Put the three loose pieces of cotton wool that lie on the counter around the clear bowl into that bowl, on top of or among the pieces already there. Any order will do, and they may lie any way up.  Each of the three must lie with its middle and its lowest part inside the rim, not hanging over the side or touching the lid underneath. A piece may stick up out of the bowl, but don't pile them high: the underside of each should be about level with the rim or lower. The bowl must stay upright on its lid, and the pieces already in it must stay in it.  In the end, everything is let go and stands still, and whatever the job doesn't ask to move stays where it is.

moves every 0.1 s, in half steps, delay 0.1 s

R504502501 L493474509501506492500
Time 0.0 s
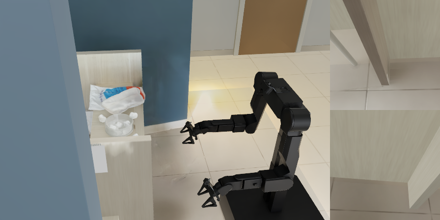C535 R529880710414551497488486598099e646858732 L550882574419555480485513598099e666857585

R506502501 L486446516502514484500
R512502502 L469408518501518490500
R518500503 L460390514497518492500
R518496503 L467408521499518492500
R520496505 L471418530499520490494
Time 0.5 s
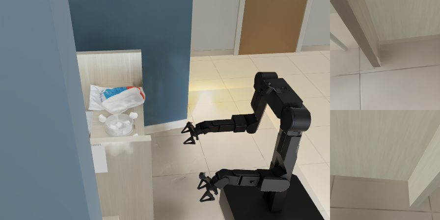C535 R532881710415552497488486598099e648858732 L547869578428569491498510599099e658855580

R521494505 L475422531498520486494
R523496507 L472418528497518490500
R525496508 L469414530499518490500
R527496508 L473420532500520488500
R529494508 L471420530498520488500
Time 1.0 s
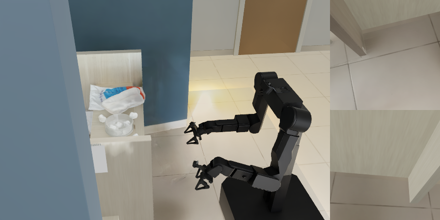C535 R537881710415552497488486598099e654858733 L543853584441580503514506599093e643848574

R531496509 L472422528498520488493e427450461
R531494511 L469426530497518490493e431420417
R533494511 L473436520492516487500
R519492509 L485468504487512490500
R521492509 L482468510489512490500e457412435
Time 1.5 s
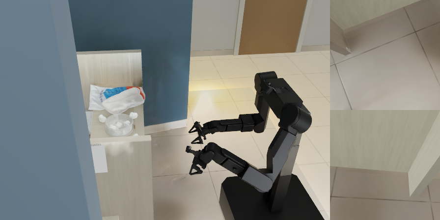C535 R545882711415553497488487598099e661858734 L536834589448585510526505596086e627830560

R525492510 L483468534498514484500e448396442
R537496511 L473444518486516488500
R525498510 L477452503493508495500
R521492509 L484472514495508491493e464428483
R525490512 L486480524496510485493e460414484
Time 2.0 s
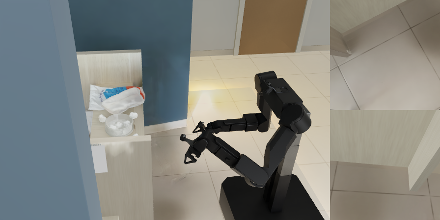C535 R551882712415552497488487598099e667857735 L533825598459589518537498593084e615809551

R534492513 L471448516489512490500
R527498510 L477454507492506497500
R523494509 L478474511495504495500
R525490510 L482480528495510489500e464428511
R534492513 L469454536493512491500e453406517
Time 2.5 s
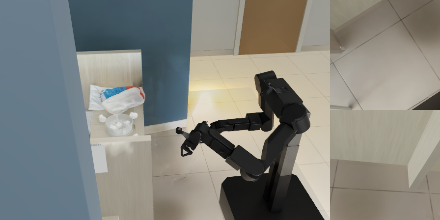C535 R557881713415552497488487598099e673856736 L528815602466592519544498590080e607793550

R525496512 L471452518492508499500
R519492511 L477468521494506497493
R521490509 L478482527495508491493e470444526
R531492510 L468462538495510491500e462424537
R525498510 L471456516492504501500
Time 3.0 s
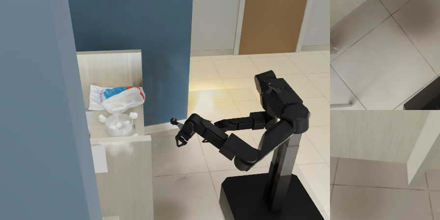C535 R564881714415552497488487598099e680854736 L521802610469593519552499586073e599778556

R519494511 L475466519496504497500
R519490509 L476478525495508491500e475442537
R527494510 L466462538495508493500e468422552
R519496509 L473456516492504501500
R517494509 L475464517494504499493
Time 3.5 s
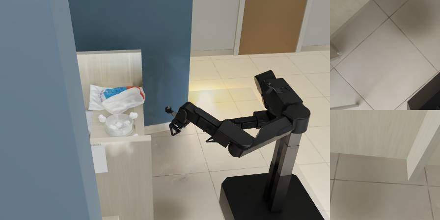C535 R570882715415553497488487598099e686852737 L515789617471593520558500582073e593763564

R515490508 L475478519495506493493
R519494509 L472474526497504493500e482436554
R513496508 L475466517e490432541
R509494507 L480472499490500501500
R509494507 L486490500495502495500
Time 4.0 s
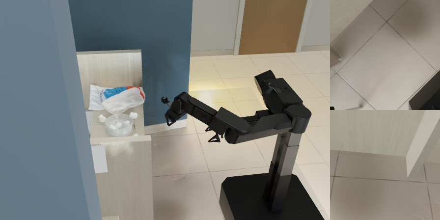C535 R573881715415552497488487598099e689851738 L510782623474594521562500579066e590751573

R509494505 L487494506497500495500
R507494505 L487490506e497458532
R505494505 L489486505496500499500e502450529
R505494507 L490488488488500500500
R505496507 L492494497
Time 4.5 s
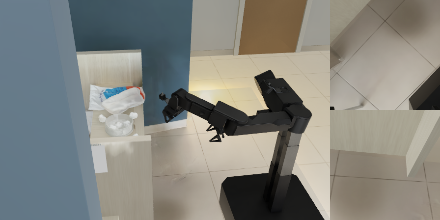C535 R575881716415552497488487598099e691850738 L508778625476595521564499577066e589744579

R505494505 L492498501
R505494505 L491496505e500468530
R503494505 L494496501e503468525
R501494504 L494494485488498502500
R499494504 L497502490
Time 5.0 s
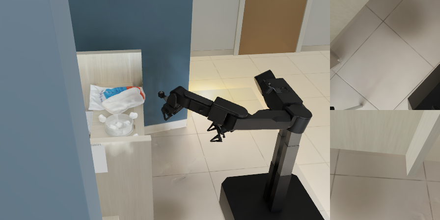C535 R576881716415552497488487598099e692849738 L507777627477595521564498577066e589740583

R499494506 L497508490
R499498504 L497506492
L497506492
L499504496
hold
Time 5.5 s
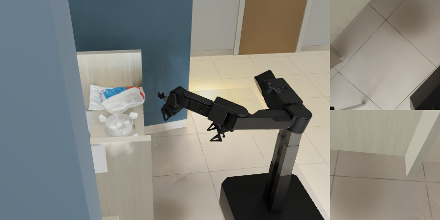C535 R576881716415552497489487598099e692849738 L507778626477595520564499577066e589740584

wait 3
B505498500
B509496500
B514495500
B518493500
B519492500
B520492500
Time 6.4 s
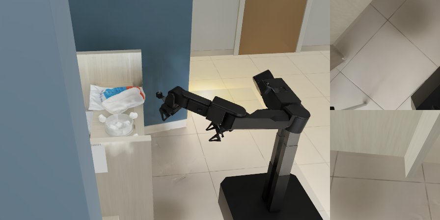C535 R573881717415552497489486598099e689849739 L503778626477595519564500577066e586740584

B520492500
B520492500
B520492500
B519492500
B519492500
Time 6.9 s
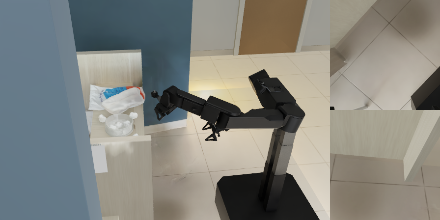C535 R567881718415552497489486598099e682849741 L497778627477595519564500577066e580740586

B519492500
B519492500
B519493500
B519493500
B520493500
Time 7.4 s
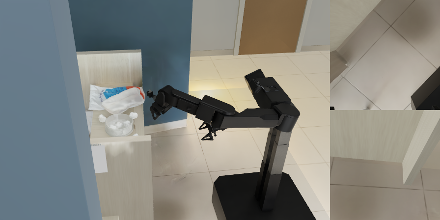C535 R561881720415552497489486598099e676849742 L491778629477595519564500577066e574740587

B520492500
B520492500
B520492500
B519492500
B519492500
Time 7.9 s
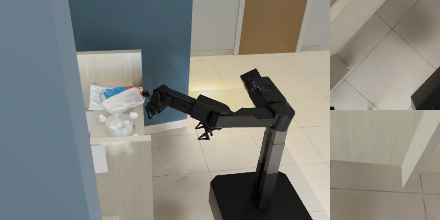C535 R554881721415552497489486598099e670849743 L485778630477595519564500577066e567740588

B519492500
B519492500
B519492500
B519492500
B520492500
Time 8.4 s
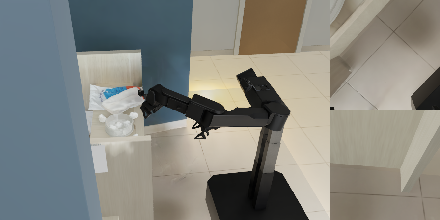C535 R548881722415552497489486598099e664849744 L479778631477595519564500577066e561740590

B520492500
B520492500
B520492500
B519492500
B519492500
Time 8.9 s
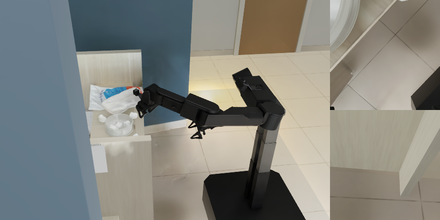C535 R542881724415552497489486598099e658849746 L473778633477595519564500577066e555740591

B519492500
B519492500
B519492500
B520492500
B520492500
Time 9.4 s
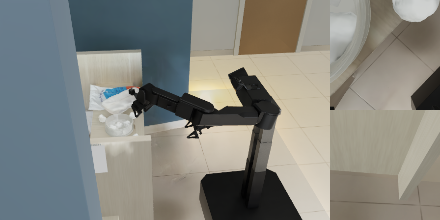C535 R536881725415552497489486598099e652849747 L467778634477595519564500577066e549740592

B520493500
B520493500
B519492500
B519492500
B519492500
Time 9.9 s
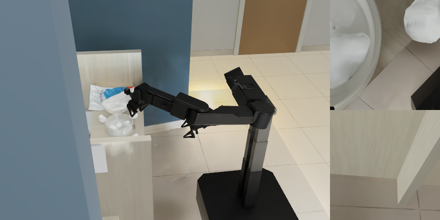C535 R530881726415552497489486598099e646849748 L460778635477595519564500577066e543740593

B519492500
B519492500
B519492500
B519492500
B520492500
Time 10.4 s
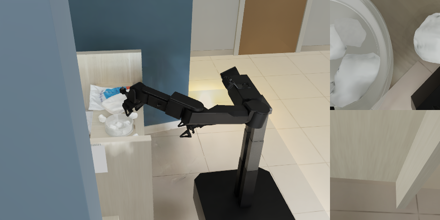C535 R524881728415552497489486598099e640849750 L454778636477595519564500577066e537740595

B520492500
B520492500
B520492500
B519492500
B519493500
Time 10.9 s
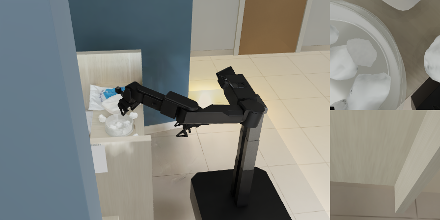C535 R518881729415552497489486598099e634849751 L448778638477595519564500577066e531740596

B519493500
B519493500
B519492500
B520492500
B520492500
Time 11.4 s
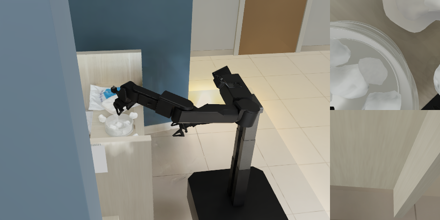C535 R512881730415552497489486598099e628849752 L442778639477595519564500577066e525740597

B520492500
B520492500
B519492500
B519492500
B519492500
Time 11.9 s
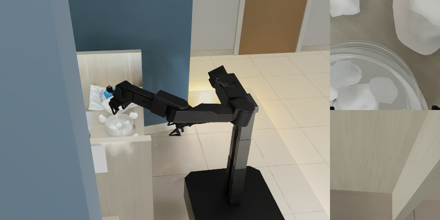C535 R506881731415552497489486598099e621849753 L436778640477595519564500577066e519740599

B519492500
B519492500
B520492500
B520492500
B520492500
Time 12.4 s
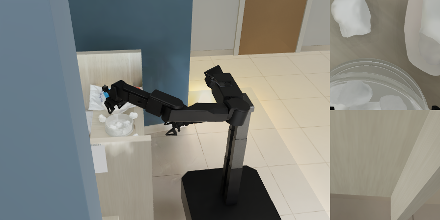C535 R500881733415552497489486598099e615849755 L430778642477595519564500577066e513740600

B520492500
B519492500
B519492500
B519492500
B519492500
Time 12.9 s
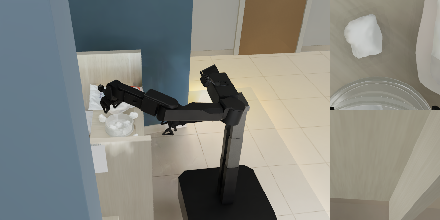C535 R493881734415552497489486598099e609849756 L424778643477595519564500577066e506740601

B519492500
B520493500
B520493500
B520493500
B519492500
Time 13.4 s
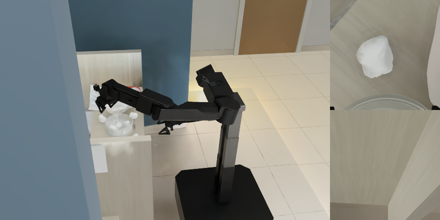C535 R487881735415552497489486598099e603849757 L418778644477595519564500577066e501740603

B515494500
B510495500
B506497500
hold
hold
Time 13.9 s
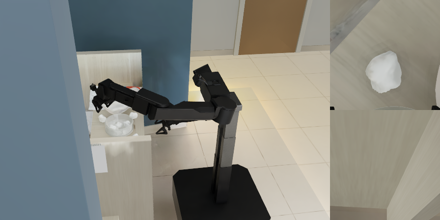C535 R484881736415552497489486598099e600849758 L414778645477595519564500577066e497740603

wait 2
L497516504
L495532505500504500500
L495558507500506498500
L493582507501506496500
L495598507499506494500e486532514
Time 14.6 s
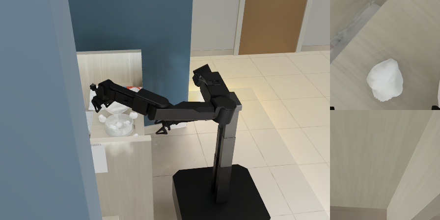C535 R484881736415552497489486598099e600849758 L413782646475595521567501575066e496741604

L495592505499504494500e487528518
L494562497495502495495
L496548497499502496495
L497536495501500496490
L499528494499498496490
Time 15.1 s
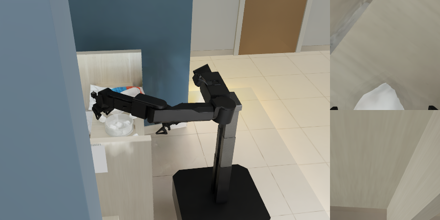C535 R484881736415552497489486598099e600849758 L412793648477595521570500572059e494745606

L499520494498498498490
L500520498498498498490
L503518496500498498490
L502518498500500498490
L503518496499500496490
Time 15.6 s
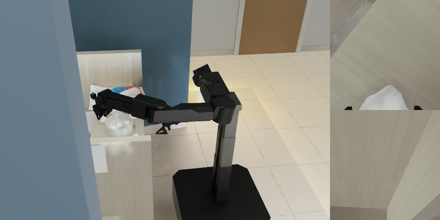C535 R484881736415552497489486598099e600849758 L411794648477595521569501572039e494746606

L502514498498500498490
L500506500500498500490
L500502500500500500490
L500500498500502500490
L500500498500500500490
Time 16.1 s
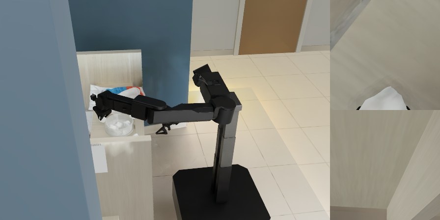C535 R484881736415552497489486598099e600849758 L412796648478595521569500572026e494747606

L500500500500498500495
L500500500500500500495
L505480497500502500495
L507460493500500500505
L511424493
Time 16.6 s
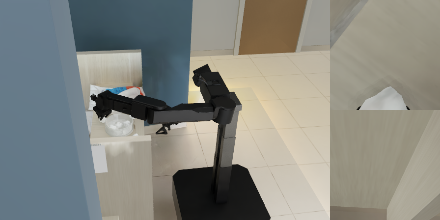C535 R484881736415552497489486598099e600849758 L412796647480596520569500572026e494745606

L516390490
L512384490505500507500e528430490
L509400495507500507500e525438495
L504448488495500505500
L501480494
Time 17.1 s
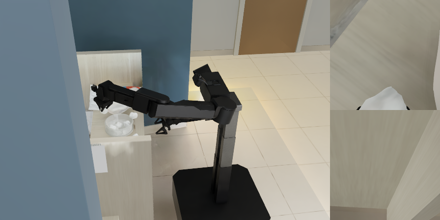C535 R484881736415552497489486598099e600849758 L415778645479595521569499572026e497737605

L501490496
L500490498
L500490498
L500490498
L500490498
L500490498
L500490498
L500492498
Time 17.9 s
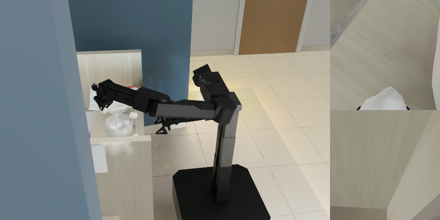C535 R484881736415552497489486598099e600849758 L415778645479595521569500572026e498736605

hold
hold
hold
L525500483502500502500
L547498466504498503500
L564496450501500504500
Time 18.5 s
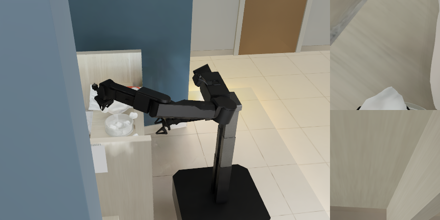C535 R484881736414552497489486598099e600849758 L419777642478595522567499574026e501734599

L565496457
L567502471500506502500e551474437
L564508473501504504500e553474443
L566508461
L564512461502502502500
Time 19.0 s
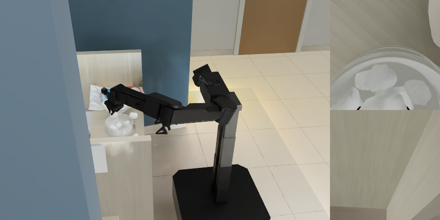C535 R484881736415552497489486598099e600849758 L434776630474594524566499575026e513730580

L546540474
L534564485499502504500
L523558497
L518554503499504496500
L504554503
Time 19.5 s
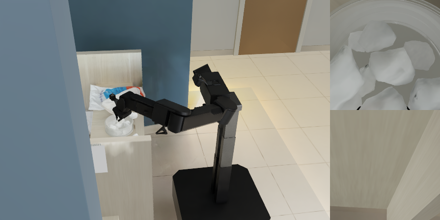C535 R484881736415552497489486598099e600849758 L440782625470592525566501575026e521732571

L504544503501502496519
L504532501501500496519
L502520500501500496513
L502518500
L500518500
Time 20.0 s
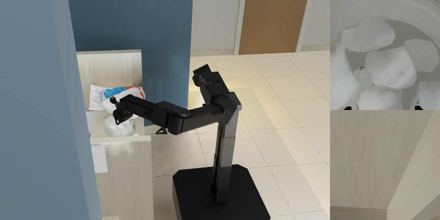C535 R484881736415552497489486598099e599849758 L441786626470592526566501575043e520734570

L500518500
L500514502
L503474496
L507438493500498502500
L520428477501490506510
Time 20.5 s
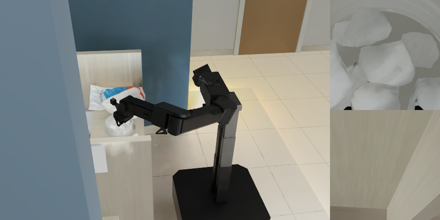C535 R484881736415552497489486598099e600849758 L443787625475594525567498575043e522734569

L532424460503486510510
L542444463505492509506
L545474466503494506512
L551486465503492507512
L554492459503492507507
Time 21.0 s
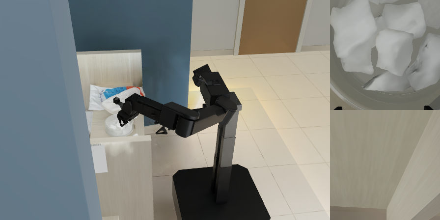C535 R484881736415552497489486598099e600849758 L451780614469592523557498582061e532732561

L550496459501492506512
L544500464499492504512
L538498471499494504508
L532496476499496506500
L523494483
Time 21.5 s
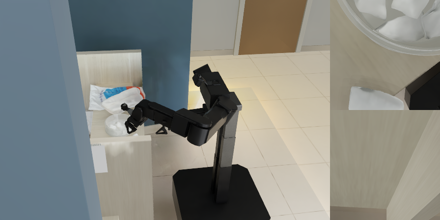C535 R484881736415552497489486598099e600849758 L461782604465591522550498587073e544735553

L518494486497498504507
L516492486497496504506
L516490488
L514490490
L512492490499498504500
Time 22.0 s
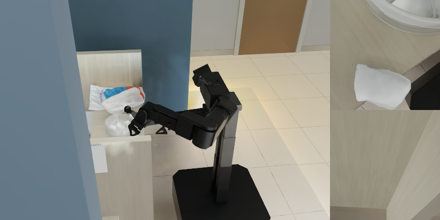C535 R484881736415552497489486598099e600849758 L464783601464591521548499588077e549737551

L512492490
L512492490
L507490495
L502488498
L502488500
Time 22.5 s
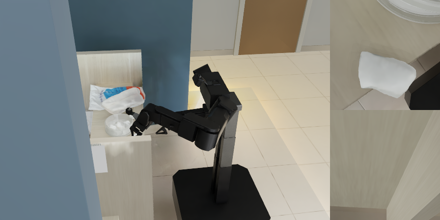C535 R484881736415552497489486598099e600849758 L466783599464591521547498588077e551737549

L500488500
L500488500
L500488500
L502492500
hold
hold
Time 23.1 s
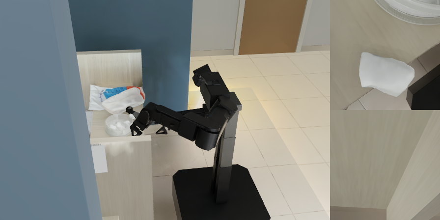C535 R484881736414552497489486598099e600849758 L466782599462590521547499588077e551737549

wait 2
L493518505
L486538510
L481564520
L480586525499500494500
L491568523499502492500
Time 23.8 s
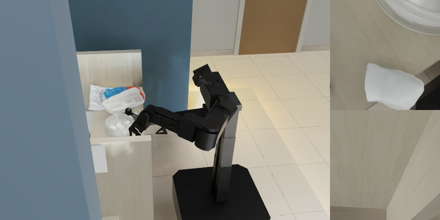C535 R484881736415552497489486598099e600849758 L462789600459589520545501589077e550738550

L497548518499504492495
L492536515501502496495
L494534513501502496490
L499528508501500494490
L497516504501500496490
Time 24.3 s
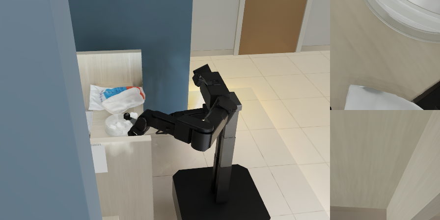C535 R484881736414552497489486598099e600849758 L461794602460590520546500589065e545739551

L499516506501500496490
L499516504501500496490
L499514506501502496490
L497512506500502498490
L497506504500500498490
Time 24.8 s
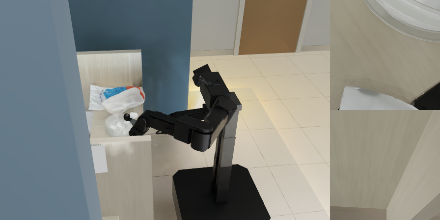C535 R484881736414552497489486598099e600849758 L461796603462590520547500588046e544740551

L498502500500500498490
L498500498500500500490
L496500497500498500490
L498502498500498500495
L498500500500500500495e501510496
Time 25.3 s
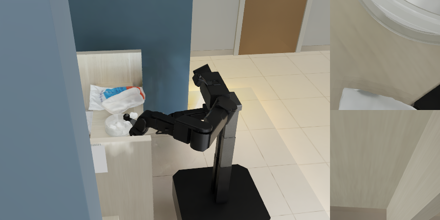C535 R484881736414552497489486598099e600849758 L461796603462590520547500588040e543740552

L495480505500500500495
L488456512502500502505
L479420523
L471384532503502508500
L467374534502502514500
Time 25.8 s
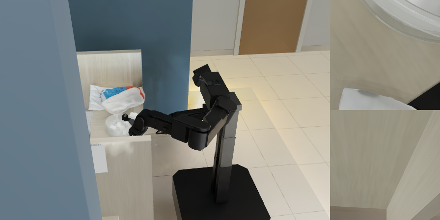C535 R484881736414552497489486598099e600849758 L460792605469593519546497589040e541738553

L470382528504502517500
L484426516504500513500
L488448510502500512500
L495456509503502510500
L494456511503502510500
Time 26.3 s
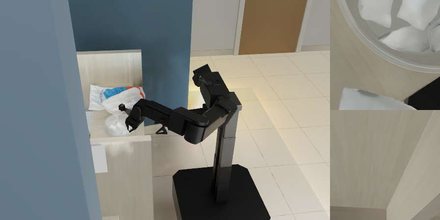C535 R484881736414552497489486598099e600849758 L457783607466592519545499589040e540734556

L494456511503502510500
L494456511503502510500
L495464509503502508500
L497482504
L500494502
hold
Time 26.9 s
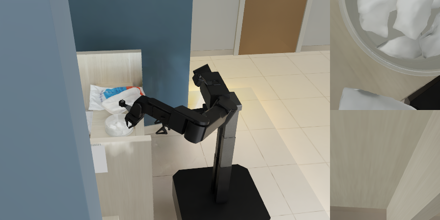C535 R484881736414552497489486598099e600849758 L456778608462591520546500589040e539733557

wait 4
L479500521498510500500
L458498542498518498500
L461502533498510498500
L460512527501508496500
L453522530501514494500
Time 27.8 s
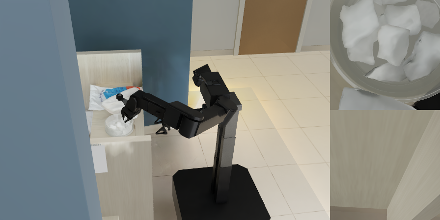C535 R484881736414552497489486598099e599849758 L450774615463590523556502583040e532730563

L439520544499516494500
L440518552499518494500
L439516546499518494500
L437520541499516494500
L456520522501506496500
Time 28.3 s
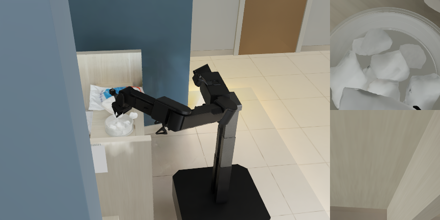C535 R484881736415552497488486598099e599849758 L437774628471592527571502570040e519731573

L467542515501506496500
L469564516501516494500e461528531
L472566512499510494500e463524531
L484568500495502491500
L497572481493502491500
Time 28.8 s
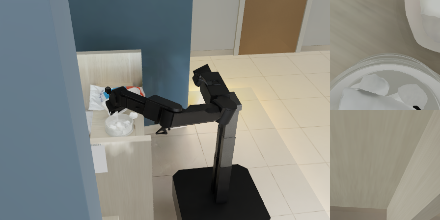C535 R484881736414552497489486598099e599849758 L431777636473591533579501561040e511733581

L497572475493498491519
L500564474491496491519
L501552476491496493513
L501550476491496493500
L503550476491496491500
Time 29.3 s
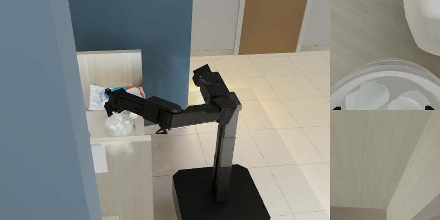C535 R484881736414552497489486598099e600849758 L430780636473590534580501561057e510734581

L503550476491496491500
L502538484495498493500
L506494487497506495500
L510452485494512497500
L512440500496518501500
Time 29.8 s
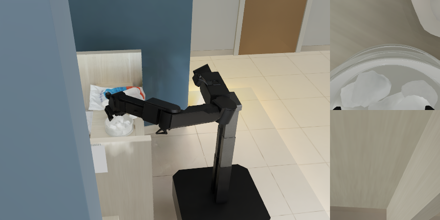C535 R484881736414552497489486598099e600849758 L433785632481594529582499557057e510735582

L518438517495526505500
L527454538495532503505
L530466547495534503505e500466528
L532474547498534502506e500464530
L533482537490532503500
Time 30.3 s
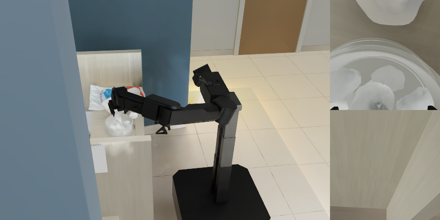C535 R484881736414552497489486598099e600849758 L440778638489595529594501533062e509731585

L535496537490532501505
L541504542490534499500
L540504546490536499500e496468540
L538502544492534499500e498462544
L525494526490520501500
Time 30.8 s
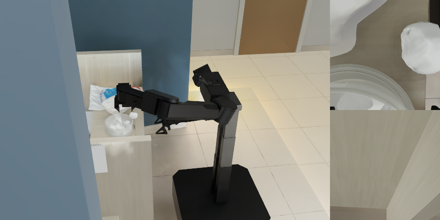C535 R484881736414552497489486598099e600849758 L448781646498597524600501505065e508727591

L521490521494516501505
L524496519494518499505
L525498524494518499500e502476527
L521496523496516499500e504474527
L514492512494510501500
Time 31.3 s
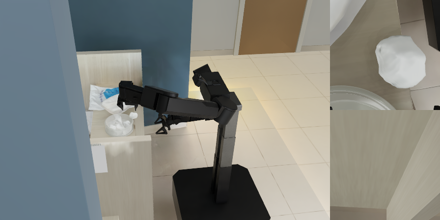C535 R484881736414552497489486598099e600849758 L452782650502598520600500492069e507724596

L512490514496510501500
L516494514496512501500
L518494519496512501500
L516494516496512501500
L510490512498508502500
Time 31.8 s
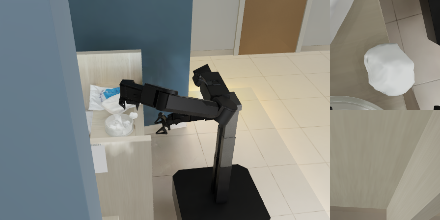C535 R484881736414552497489486598099e600849758 L454782652504598519599499485069e507723598

L507490509
L505488507
L505490507
L505488507
L505490507
L503494507
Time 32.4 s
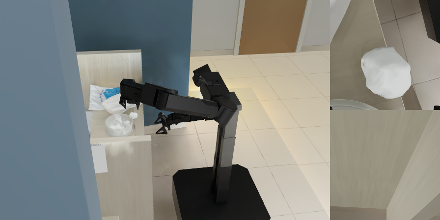C535 R484881736414552497489486598099e600849758 L455781653503598518599500484069e507722599

L503498505
hold
hold
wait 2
L501518504500500500505
L501540506500500500505
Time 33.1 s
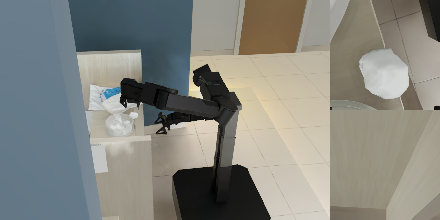C535 R484881736414552497489486598099e600849758 L455782653502599517599500484071e507723599

L507564511
L508582513
L512558516507502495500
L510532516508502497495
L503518510508502501495
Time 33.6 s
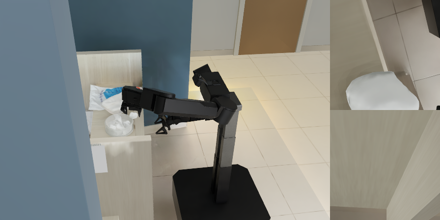C535 R484881736414552497489486598099e600849758 L456795655503599514599500484072e504728598

L501510510508500499490
L503510507507500497490
L501504506506500499490
L501500506506500499490
L501500506506500499490
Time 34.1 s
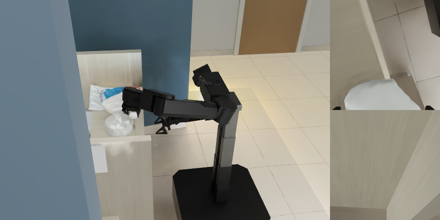C535 R484881736414552497489486598099e600849758 L456797655502599514599500483053e504729598

L501500506506500499490
L501502504506500499490
L500502502504500499490
L500500500502500500490
L498500502500500500490
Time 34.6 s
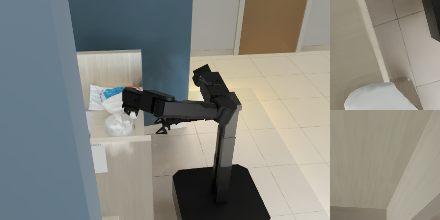C535 R484881736414552497489486598099e600849758 L456797656503599517599500483037e503730597

L500500500500500500490
L500500502500500500495
L500500500500500500495
L496482497500500500495
L495462495500500500505
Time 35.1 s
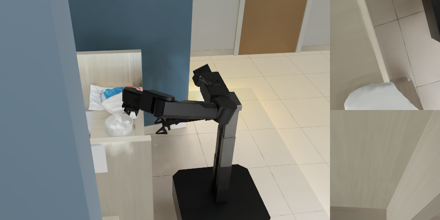C535 R484881736414552497489486598099e600849758 L457796656504598518598499482037e504729597

L486428488
L477400479497496506500
L473406476495494509500
L475440474491492507500
L485484476490494501500
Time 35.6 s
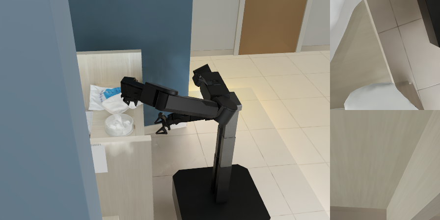C535 R484881736414552497489486598099e600849758 L456777655504597522598501481037e507722599

L487504480490494501500
L490506484492494501500
L492506483492494501500
L492506483492496501500
L492506483492496501500
L493502489494496501500
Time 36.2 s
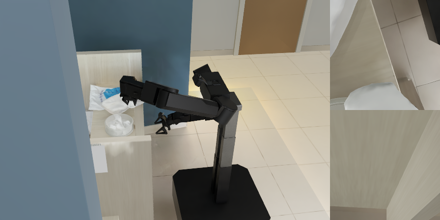C535 R484881736414552497489486598099e600849758 L454777654504598519598500482037e508721600

L497500493
hold
hold
hold
hold
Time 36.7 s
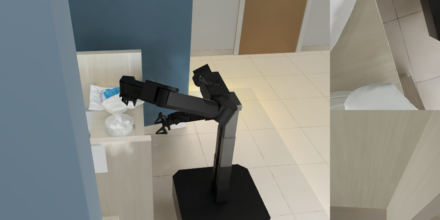C535 R484881736414552497489486598099e600849758 L454777653503598518599500483037e508720600

hold
L493500489504492501500
L487500478506484501500
L479498461510476499500
L475498446512470500500
L472500441514466500500
L476504444514468500500
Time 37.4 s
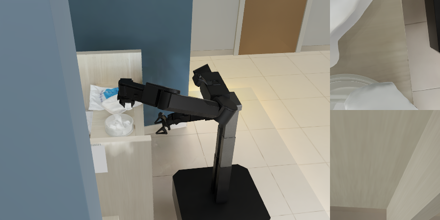C535 R484881736414552497489486598099e600849758 L449776646498597526600502504037e510721594

L477512448514470500500
L479522451514470500500
L489544462510474497500e508544445
L500568474509480495500e502554446
L513568506515494494500
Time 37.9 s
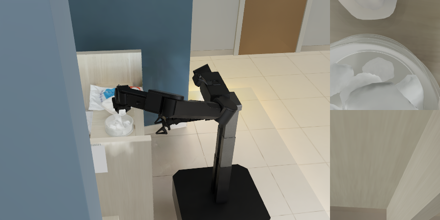C535 R484881736414552497489486598099e600849758 L442780634486593533595503532036e514724585

L518548517508502497500
L518546515505504495519
L519546511503504490519
L515538508503504492513
L513516508503504496500
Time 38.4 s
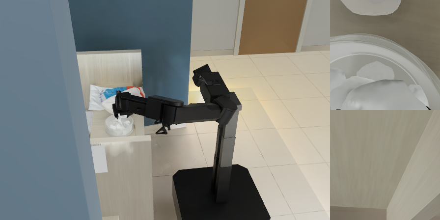C535 R484881736414552497489486598099e600849758 L442784635486593535594502533054e514728582

L513516508503504496500
L513516508503504496500
L511516508503504496500
L512490500503504496500
L516464490505504497500
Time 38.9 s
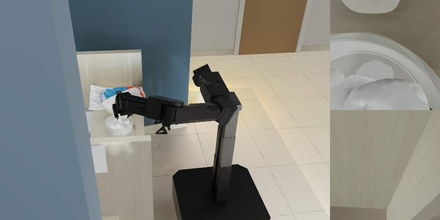C535 R484881736414552497489486598099e600849758 L444785635488593534595501532054e515727581

L519424477504502501514
L519392466503498505514
L515384468505498511520e546464478
L512406473505498509514e539472483
L507446493507500505508
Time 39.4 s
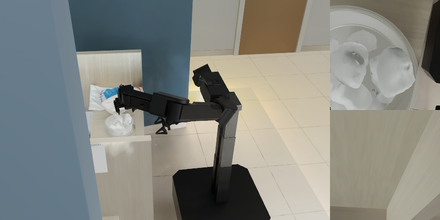C535 R484881736414552497489486598099e600849758 L450770628492594534595497531078e520723579

L498468502505500507500
L497472504505500507500
L497474504505500507500
L497474504505500507500
L497474504503500507500
L497476504503500507500
L498484502
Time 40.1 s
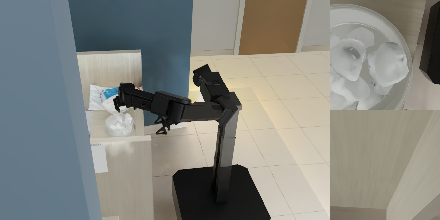C535 R484881736414552497489486598099e600849758 L450766628490593535595499531078e522722578

L500494500
hold
hold
hold
hold
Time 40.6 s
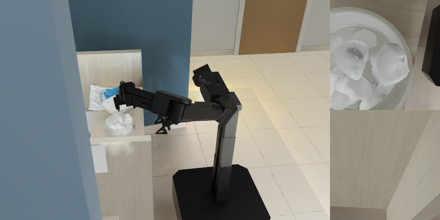C535 R484881736414552497489486598099e600849758 L450765628489593535595500532078e522721577

hold
hold
hold
hold
hold
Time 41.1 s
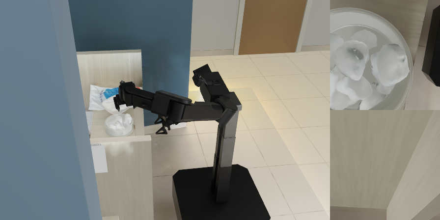C535 R484881736414552497489486598099e600849758 L450765628488593535595500532078e522721577

hold
hold
hold
hold
hold
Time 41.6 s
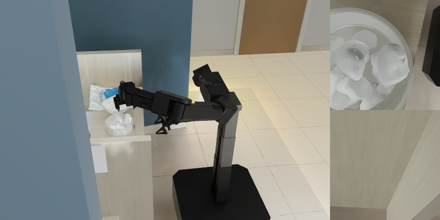C535 R484881736414552497489486598099e600849758 L450765628488593535595500532078e522721577

done
